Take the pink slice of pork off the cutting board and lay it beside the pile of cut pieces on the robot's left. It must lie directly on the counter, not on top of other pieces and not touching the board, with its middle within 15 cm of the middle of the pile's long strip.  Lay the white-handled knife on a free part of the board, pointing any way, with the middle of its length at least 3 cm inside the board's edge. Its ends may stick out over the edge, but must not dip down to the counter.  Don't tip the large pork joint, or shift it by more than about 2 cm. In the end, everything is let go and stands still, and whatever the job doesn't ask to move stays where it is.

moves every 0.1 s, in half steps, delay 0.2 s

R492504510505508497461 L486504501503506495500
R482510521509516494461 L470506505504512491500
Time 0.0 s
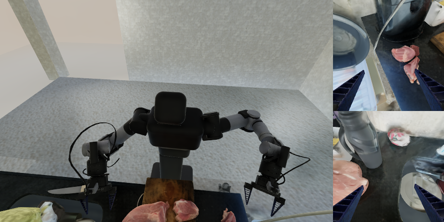C539 R421708317513561422401502485103e405706414 L608708318462560429412500547103e633669432

R472512529512524491476 L453510509507518486500
R467516536516528488494e472468531 L443512511511520483500
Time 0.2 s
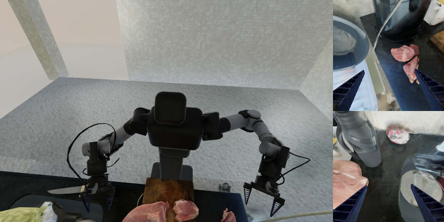C539 R420709318512563423401504487089e405706414 L607708318462560430412501548103e634669431

R466514539514530491500e465458537 L439512510511522483500
R466518541516530490500 L441514510511522483500
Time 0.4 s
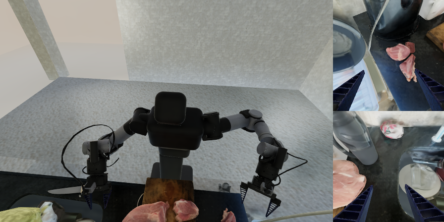C539 R417710321507567426400509499065e403704416 L601710319461565435417505555103e635666428

R468518540518528488500 L441514511510522481500
R468516538516528488500e477462524 L439512512510524481500
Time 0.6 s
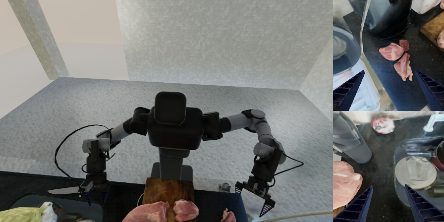C539 R414711325502570428401512508065e400701419 L596710320460569439420507560103e635663425

R466516539516530490500e472454531 L439512512511524483500
R464520541518530490500 L441512510508522482500
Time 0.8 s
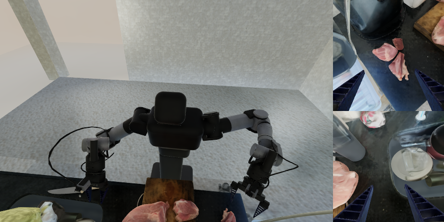C539 R410714330498575434404516522065e399698420 L588712321461575447428510568103e636658419

R466518539516530488500 L441512510508522482500
R466516539516530488500e483460524 L439512512511524483500
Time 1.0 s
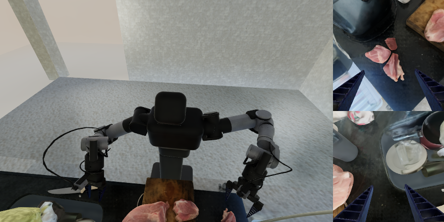C539 R406716334493579440408518534065e396694423 L582714322461579453434512574103e636654412

R468516538516530488500e478448528 L443512509511522483500
R464518539518530490500 L443514511510522481500
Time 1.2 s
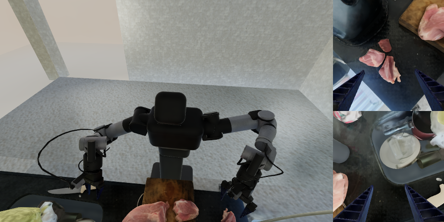C539 R403717338491583445413520545065e395692425 L576715323463583459442514580103e635649405

R466518541518528488500 L441514511510522481500
R466518541516530488500e490464519 L441514511511522483500
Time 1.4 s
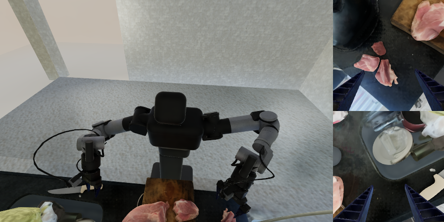C539 R400719342489587452420521556065e393687427 L570716324466587465449514585103e632644397

R466518539516532488500e487452524 L443512509511522483500
R466518541518530490500 L444510507508522482500
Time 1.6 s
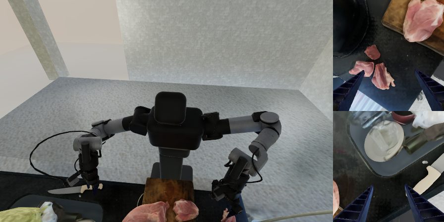C539 R396721346488590459427520565065e393685428 L563718325469591471458514589103e628639389

R468520538518530488500 L444508507508522482500
R470522538516530488500 L442510507511522483500
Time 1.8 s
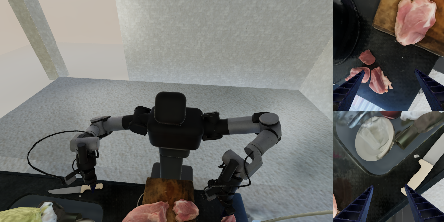C539 R393723351488593466436519574065e391680430 L557719326473594477466513593103e622634381

R472526537516530488500e493456514 L444512505509522484500
R473528535518530488500e491444512 L446516506508522482500
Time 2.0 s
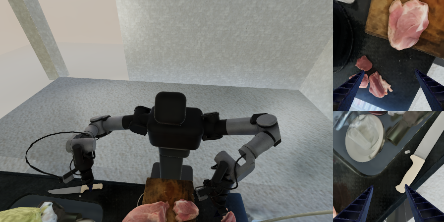C539 R390725354488595473446517582065e391678430 L551720327477596483475511596103e615630374

R470534538520530489500 L446520508510522481500
R477534532516528488500 L452520507509518484500
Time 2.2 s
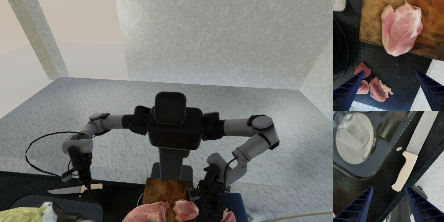C539 R387727358490597479456515588065e390675431 L545722328482598488483509598103e606627367

R486522518510518491500e496470501 L472514502504510491500
R489518513509514494500e496460499 L478512501505510493500
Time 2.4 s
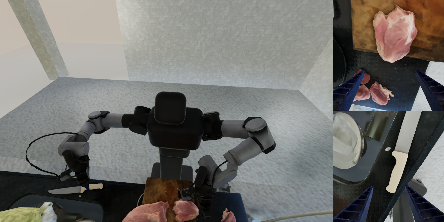C539 R384731362492599487466510593065e390671431 L539724329488599492492507599103e598626362

R486520518509516496500 L476514503506510490500
R489522517509514494500 L476514503505510493500
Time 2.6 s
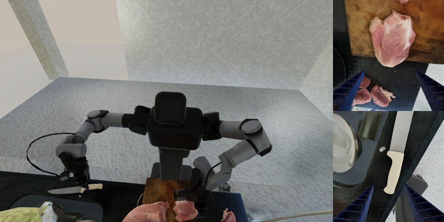C539 R383733363495599490472508596065e389669431 L537725329491599494496505600103e592625359

R492516512507512494500 L482512502503508495500
R494510508503510497500e500478498 L488508503503506495500
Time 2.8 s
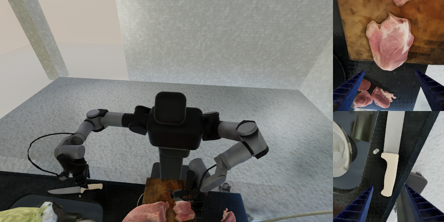C539 R382734364496600493476506597065e389667431 L535726330494600496499504600103e589626357

R495508505503506497500e500474498 L490506502503504495500
R494510510506506499500 L490506500502504498500
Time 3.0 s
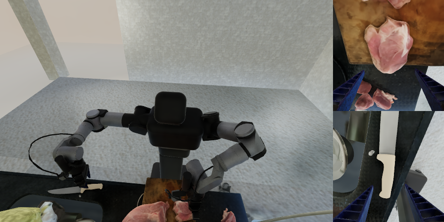C539 R381736366498600496480504598065e389667430 L533727330495600497502503600103e585626355

R495510507504506499500 L490506502502504498500
R497506503502506498500 L492506502502504498500
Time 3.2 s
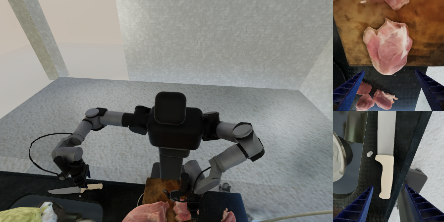C539 R380737367498600497483502599065e389664430 L531728330497600499504501600103e583627354

R497506503502506498500 L492506502502504498500
R497506503503506497500 L492506502503502497500
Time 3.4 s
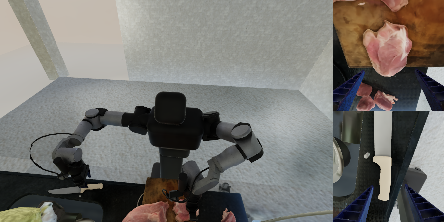C539 R380738367499600498485501599065e389664429 L531729330498600499505501600103e582627354

R498504502e499488496 L496504501e496512491
Re500488500 Le503510495
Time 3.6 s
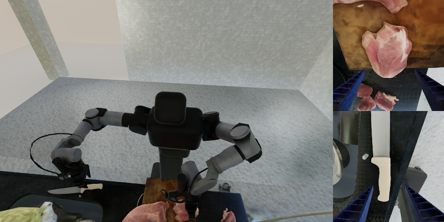C539 R380738367499600499487501599065e389664429 L530729330499600499507501600103e580627353

hold
hold
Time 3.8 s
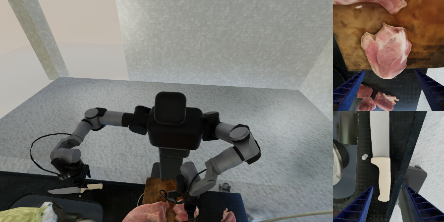C539 R380739367500600500488500599065e389663428 L529730330500600501507499600103e580629352

hold
hold
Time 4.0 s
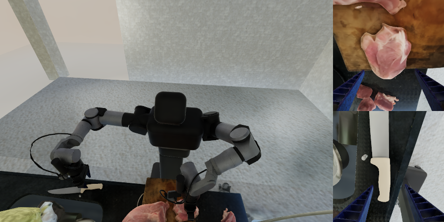C539 R379739368500600500488500599065e389663428 L529730330500600501507499600103e580629352

R494514493 L503516497498498498500
R491524486498498500500 L507530494498496498500
R493516487 L506526501
R496514493 L502522502
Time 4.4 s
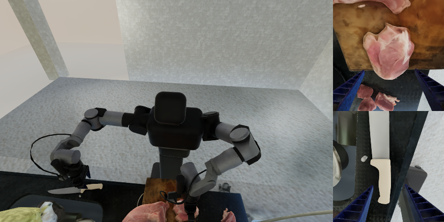C539 R379740367501600500488500599065e389663428 L529730329499600499506501600103e580629352

R497518495 L498522500
R500518498 L500522502
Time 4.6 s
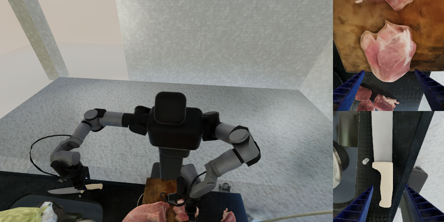C539 R378742366500600500488500599065e389664427 L530733329500600499505501600103e579630351

R500508498 L500514502e506518492
R500506498 L502512502e508520492
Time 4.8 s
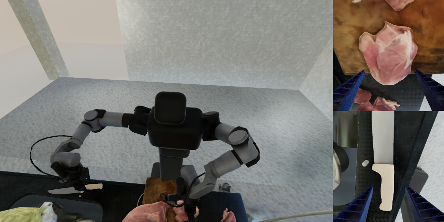C539 R378744366500600500488500599065e389665426 L530736329500600499505501600103e579631351

R500508498 L498512502
R500510498 L498512502
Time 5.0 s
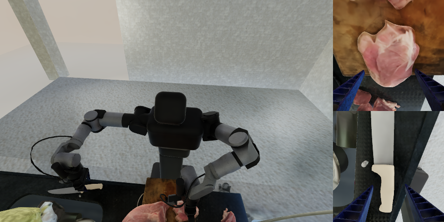C539 R378745366500600500488500599065e389665426 L530737329500600499505501600103e579633350

R500508498 L498512502
R500508498 L500512502
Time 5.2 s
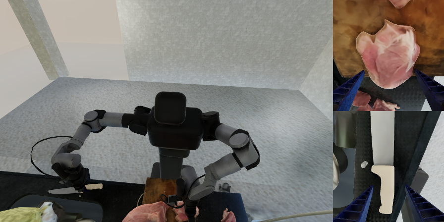C539 R378746366500600500488500599065e389666426 L530738329500600499505501600103e579634349

R500508498 L500512502
R500504498 L500508502
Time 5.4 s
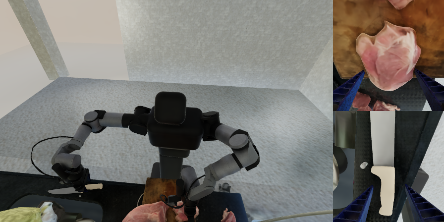C539 R378747365500600500488500599065e389666426 L530739329500600499505501600103e579635349

L500504500e507512496
Le507512496
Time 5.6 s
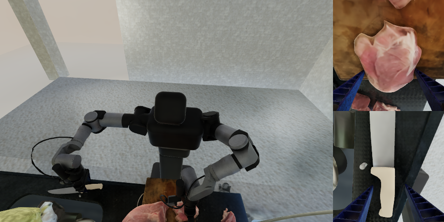C539 R378748365500600500488500599065e389667426 L530740329500600499505501600103e579635349

hold
hold
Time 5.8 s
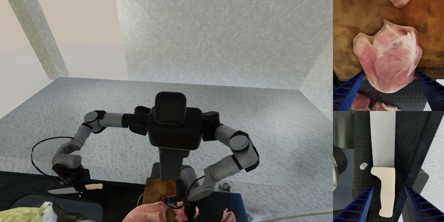C539 R378748365500600500488500599065e389667426 L530741329500600500505500600103e579636348

hold
hold
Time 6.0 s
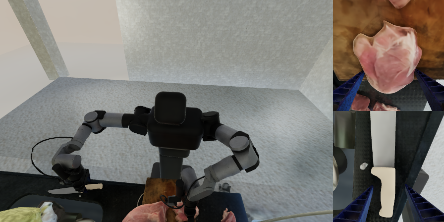C539 R378748365500600499487501599065e389667426 L530741329500600500505500600103e580637348

R500502500500500500460 L500500500500500500460
R500500500500500500460 L500500500500500500460
R500500500500500500460 L500500500500500500460
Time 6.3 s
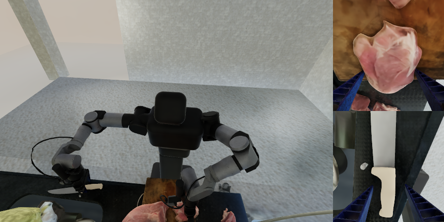C539 R378748365500600499487501599057e389667426 L530741329500600500505500600096e580637348

R500498500500500500470 L500500500500500500460
R500498500500500500474 L500500500500500500460
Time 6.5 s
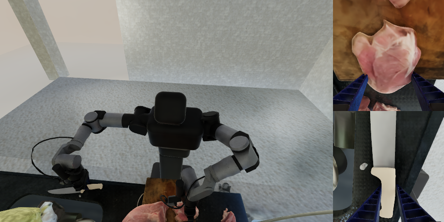C539 R378748365500600499487501599031e389667426 L530741329500600500505500600081e580637348

R500500500500500500474 L500500500500500500460
R500500500500500500474
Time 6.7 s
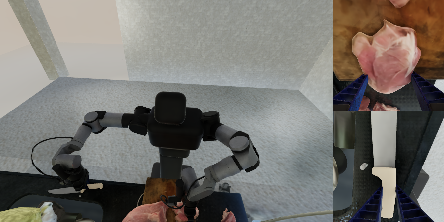C539 R378748365500600499487501599026e389667426 L530741329500600500505500600080e580637348

R500482500 L500484500
R500462500 L500468500
R498446498 L498452498
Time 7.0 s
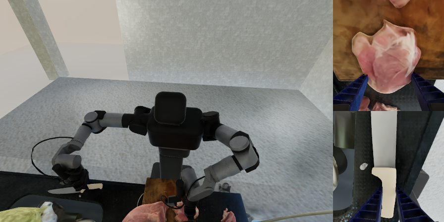C539 R378747365500600500488500599026e389667426 L530740329500600500505500600080e580637348

R500440500 L498444500
R500448498 L498452498
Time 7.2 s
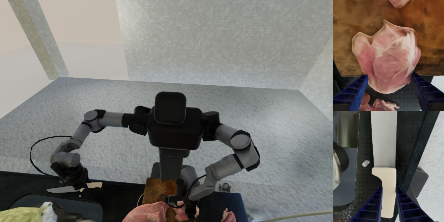C539 R378743365500600500487500599026e389664426 L531737329501600500505500600080e581635349

R500458498 L498464498
R500478500 L498482498
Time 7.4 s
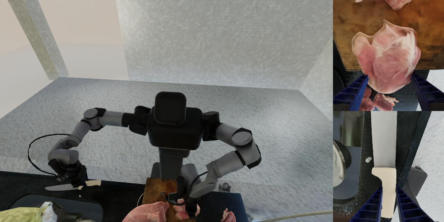C539 R378737365500600500487500599026e389661426 L530731330500600500505500600080e582633350

R500494498 L498492498
hold
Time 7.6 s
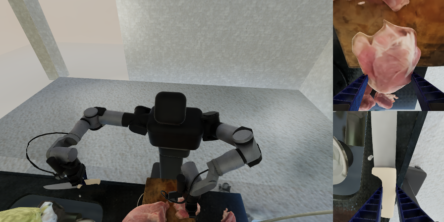C539 R378733365500600499487501599026e389660426 L530728329500600500505500600080e582631351

hold
hold
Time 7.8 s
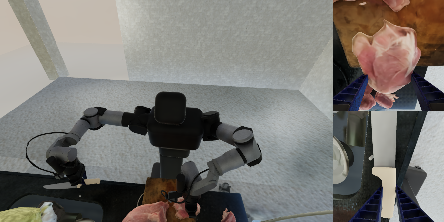C539 R378733365500600499487501599026e389659426 L530728329500600500505500600080e583631351

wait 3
R528498498 L512500506500498502490
R559500497 L523500509500496502490
R547500498 L518502506
R545500498 L521502510500496500490
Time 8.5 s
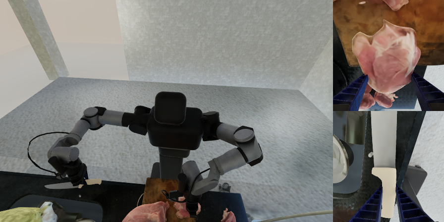C539 R380733365500600500488500599026e389659427 L531727330500600500505500600080e584631352

R561500496e500486500 L527502512
R571500496e501484496 L534502513502496500490
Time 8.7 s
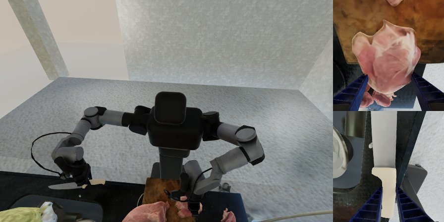C539 R387733365500600500488500599026e389659427 L534727331499600500503500600080e586631353

R545500500 L521502510
R547500498 L523502511500496498490
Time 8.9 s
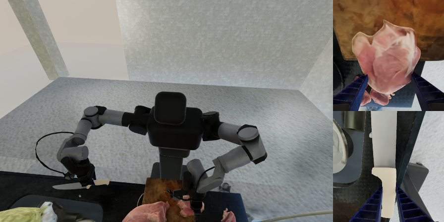C539 R394733364500600499489501599026e389658427 L537727332499600500502500600080e589630354

R563500496 L532502515500494498490
R571500498 L539502516
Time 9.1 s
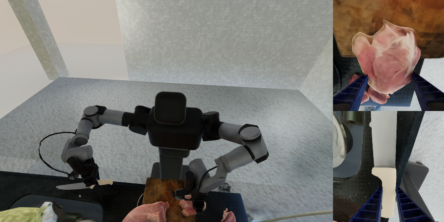C539 R399733364500600500488500599026e389657427 L539727333499600500500500600080e591630355

R545500500 L525502511500498500490
R547500498 L525502511500496500490
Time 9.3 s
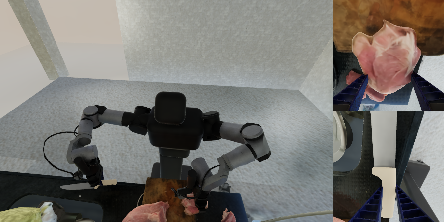C539 R404733364500600499489501599026e389656426 L541727334500600500499500600080e593630356

R563500496 L532502513500494500490
R571500498 L537504516500494500490
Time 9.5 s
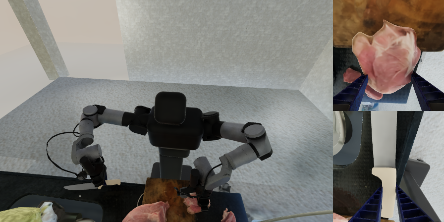C539 R410733364500600499488501599026e389654424 L545727336500600500498500600080e597630358

R545502500e497522478 L523502511
R547500498e496544474 L525502511502496500490
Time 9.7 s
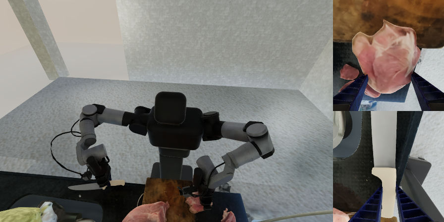C539 R417733363500600499489501599026e390651422 L548728337499600500495500600080e600630360

R563500496 L534502513500494500490
R574500493 L539502516
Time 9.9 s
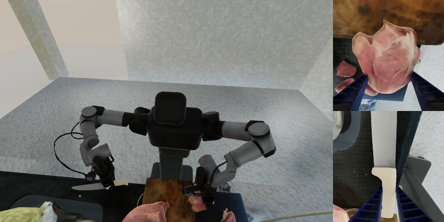C539 R421733363500600500488500599026e390653420 L550728338499600500495500600080e602630361

R548500495 L524502513
R546498496 L523502511502496500490
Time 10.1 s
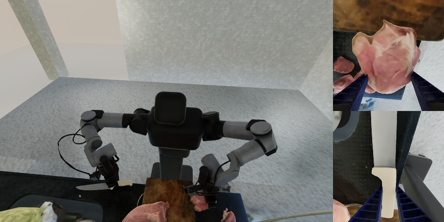C539 R427733363500600500489500599026e389658417 L554728339499600500492500600080e605630363

R561500496 L532502513502494500490
R575500495 L539502516500494500490
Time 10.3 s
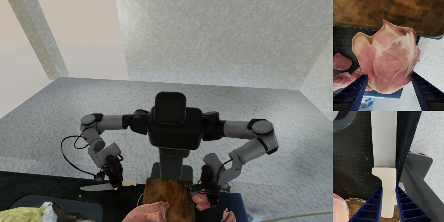C539 R434733362500600500488500599026e390663411 L557728341499600500491500600080e608631366

R547498498e511500458 L525502511
R547498498e513492458 L519508510500498500490
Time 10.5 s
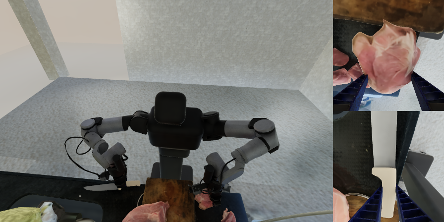C539 R441733362500600500489500599026e391667407 L560728342499600500489499599080e611631368

R559500497 L523512511500496500490
R573500496 L528514514502494500490
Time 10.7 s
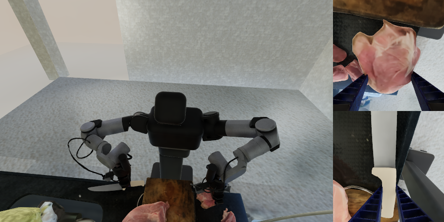C539 R446733362500600500488500599026e393668402 L563728343499600500488500599080e614632370

R546500496 L517512511
R546500496e523486456 L510516506
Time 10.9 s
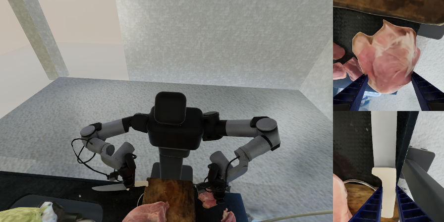C539 R453733362500600500489500599026e395670396 L565729344499600500487500599080e616633372

R561500496e532484441 L507524505
R571500496 L508528506
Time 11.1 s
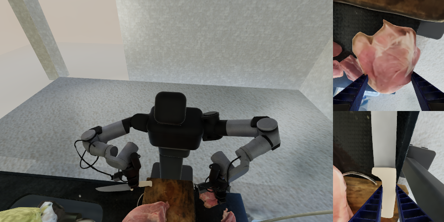C539 R458733361500600500488500599026e398672391 L567730344499600500486500599080e617633372

R545500498 L505520505
R544500496e532486460 L501520504502498500490
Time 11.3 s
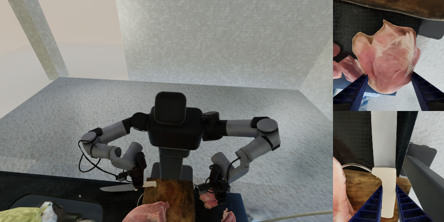C539 R465733361500600500488500599026e401670385 L567732344499600500486500599080e617634372

R560500494e545482447 L501526504
R573500496 L501528504
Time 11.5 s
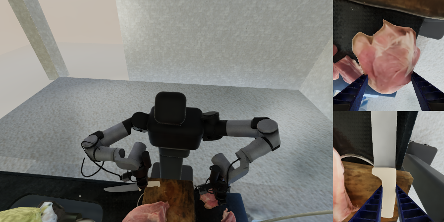C539 R470733361500600500488500599026e405671380 L568734345499600500485500599080e617635372

R547500498 L501520504
R544500496 L501516504
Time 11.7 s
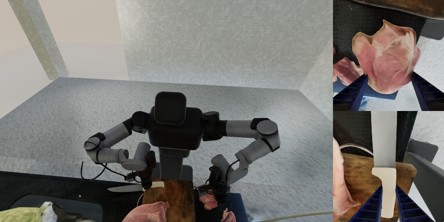C539 R476733360500600500488500599026e410669375 L568736345499600500485500599080e616635371

R560500494e552478457 L500520502
R573500496e562470455 L501522504
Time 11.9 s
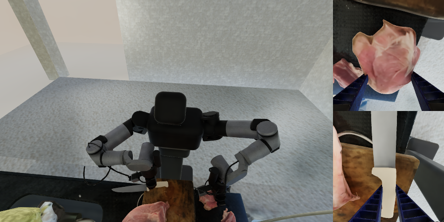C539 R481733360500600500488500599026e414670370 L568738345499600500485500599080e616635370

R542500496 L503514503
R545500498 L503514503
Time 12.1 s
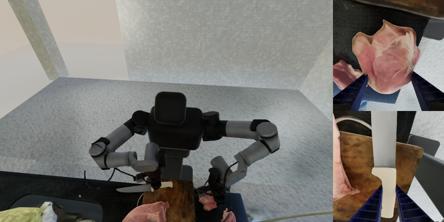C539 R488733360500600500488500599026e420668366 L567740345499600500485500599080e615636369

R558500495 L500518502
R561500496e557482473 L500518502
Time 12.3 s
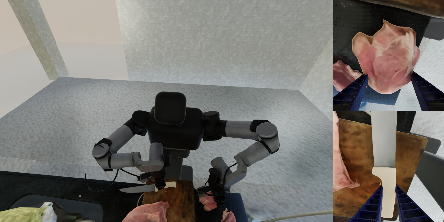C539 R493733360500600500488500599026e425667363 L568741345499600500485500599080e615636369

R546500496e545476481 L500514502
R534508496 L500512502
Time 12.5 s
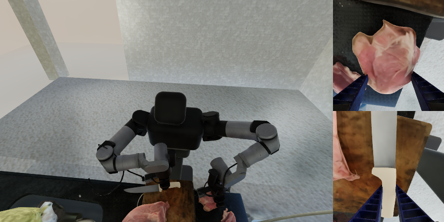C539 R498733359500600500488500599026e429667361 L568742345499600500485500599080e615637368

R526514498 L500512502
R520514497 L502512502
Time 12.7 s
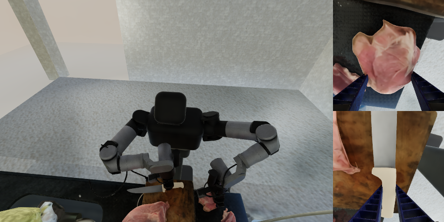C539 R504733359500600499488501599026e435664359 L567744345499600500485499599080e614637367

R518510498 L502512502
R514508499 L500510502
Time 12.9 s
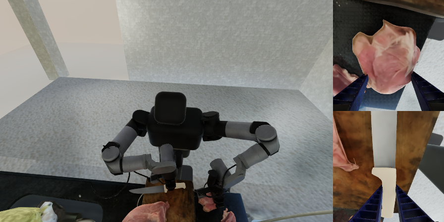C539 R506734359500600500487500599026e437665358 L567745345499600500485499599080e614637367

R508510498e508490498 L500508502
R504510499e502490500 L502506502
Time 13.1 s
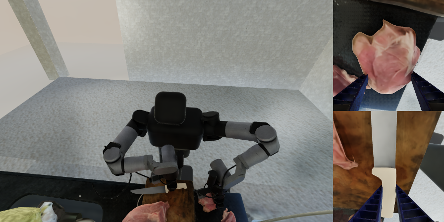C539 R508735359500600500488500599026e439666357 L567745345499600500485499599080e614638367

R498510500 L502508502
R500510500 L500508502
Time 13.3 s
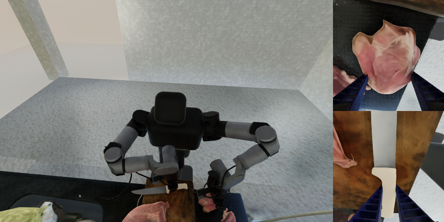C539 R509736359500600500487501599026e439665357 L567746345499600500485499599080e614638366

R500512500 L501508504
R502510500 L500506502
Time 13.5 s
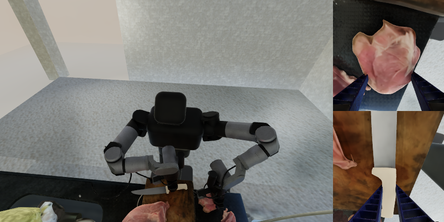C539 R508737358500600499487501599026e439665357 L567746345499600500485499599080e614638366

R502506502 L501504504
L500504502
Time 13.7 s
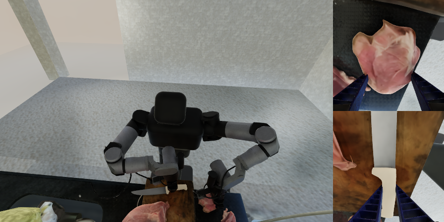C539 R508738358500600499488501599026e439665357 L567747345499600500485500599079e614638366

L500504502
L500504502
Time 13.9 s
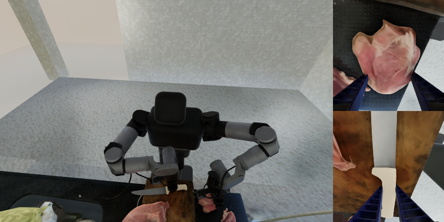C539 R508739358500600499488501599026e439665357 L567747345499600500485499599079e614638366

hold
hold
hold
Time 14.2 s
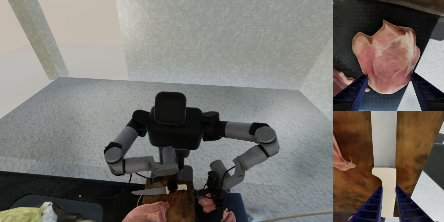C539 R509739358500600499488501599026e439666357 L567747345499600501485499599079e613638366

R500500500502500500524 L500500500500498500520
R500500500502500500524 L500500500500498500520
R500500500500500500520 L500500500500500500516
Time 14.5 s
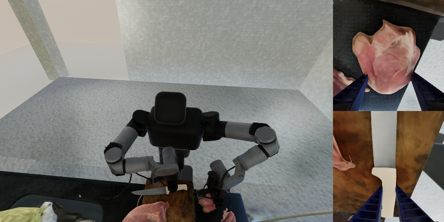C539 R509739359500600500488501599028e439666357 L567747345499600501485499599081e613638366

hold
hold
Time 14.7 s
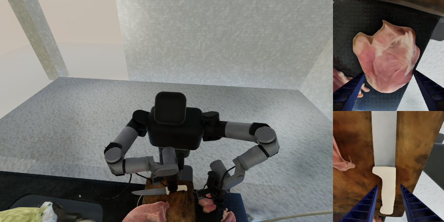C539 R509739359500600500488500599048e439666357 L568747345499600501484499599097e613638366

hold
hold
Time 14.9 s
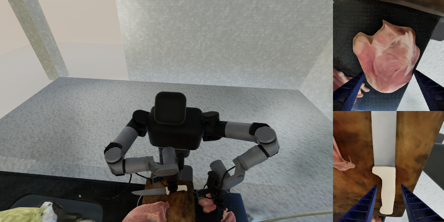C539 R509739359500600500488500599049e439666357 L567747345499600501484499599099e613638366

R500472500 L500486500
R500444498 L500472500
R481420490 L500454498
R462412488 L500442498
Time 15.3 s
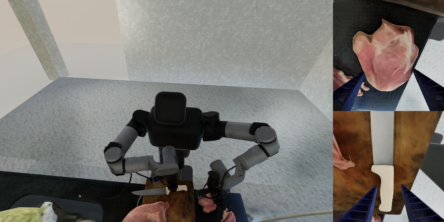C539 R509735359500600501487499599049e439664357 L568746345499600501484499599099e614638366

R444420486 L497436497
R430430483 L497434497498500498500
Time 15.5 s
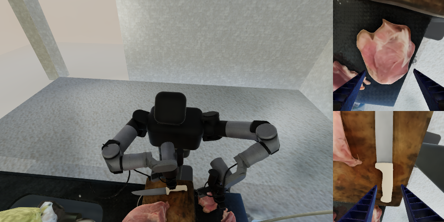C539 R506727358500600501488499599049e437659358 L568741346499600502484498599099e615636369

R424436482e432448542 L497438497
R425436484e435444548 L497444497
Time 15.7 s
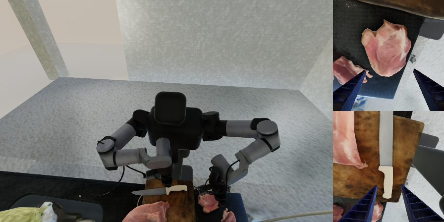C539 R499719357500600500487500599049e431654361 L568734346500600501484498599099e616634371

R448456489 L499462496
R476478493 L499480496
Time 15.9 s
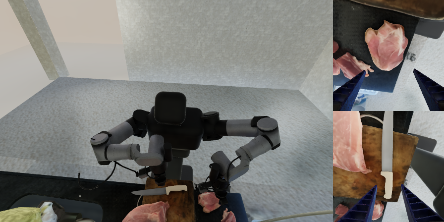C539 R491712356500600501487500599049e424650365 L568728346500600501484499599099e617633373

R487488497 L500490498
R489490496e491474514 L500492498
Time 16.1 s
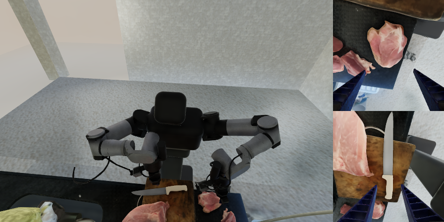C539 R486708355500600500488500599049e420647368 L568725346500600501484499599099e618632374

R491490498e493472514 L500492498
R489492496 L500492500
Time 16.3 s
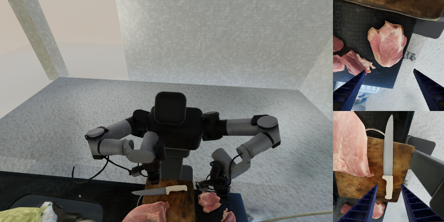C539 R485707354500600500487500599049e419646369 L568724345500600501484499599099e618632375

R491494498 L500492500
R491494498 L500492500
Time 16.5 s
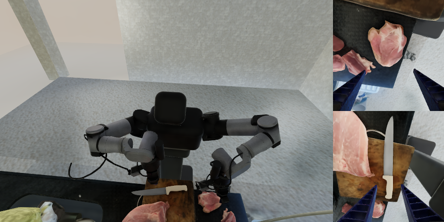C539 R485707354500600500487500599049e419643370 L568724345500600501484499599099e618632375

R491494498e496482511 L500494500
R496496499e498482509
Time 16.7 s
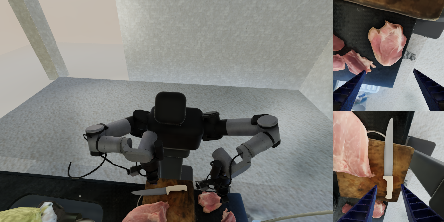C539 R484706354500600500487500599049e418643371 L568723345500600501484499599099e618632375

hold
hold
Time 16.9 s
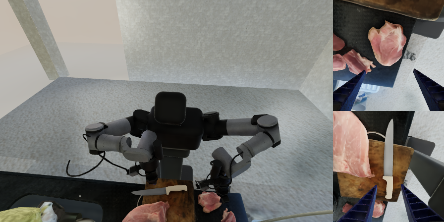C539 R483705354500600500487500599049e417641372 L568723346500600501484499599099e618632375

hold
hold
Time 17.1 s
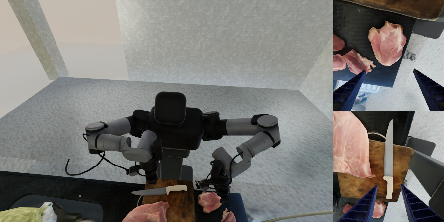C539 R483705354500600500488500599049e417641372 L568723345500600501484499599099e618632375

hold
hold
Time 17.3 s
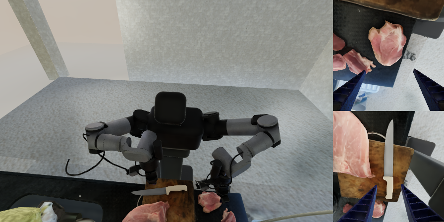C539 R483705354500600500488500599049e417641372 L568723345500600501484499599099e618632375

hold
hold
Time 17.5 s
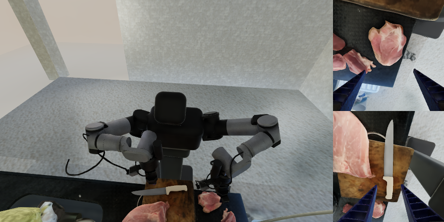C539 R483705354500600500487500599049e417641372 L568723345500600501484499599099e618632375

hold
hold
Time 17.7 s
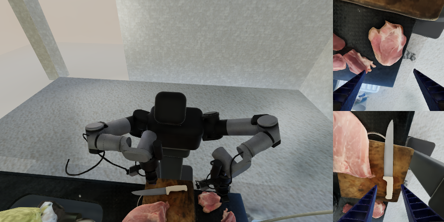C539 R483705354500600500487500599049e417641372 L568723345500600501484499599099e618632375

hold
hold
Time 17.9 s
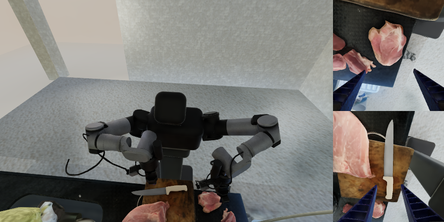C539 R483705354500600500487500599049e417641372 L568723345500600501484499599099e618632375

hold
hold
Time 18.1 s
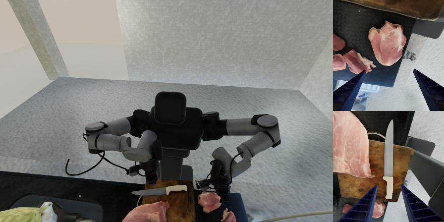C539 R483705354500600500487500599049e417641372 L568723345500600501484499599099e618632375

done
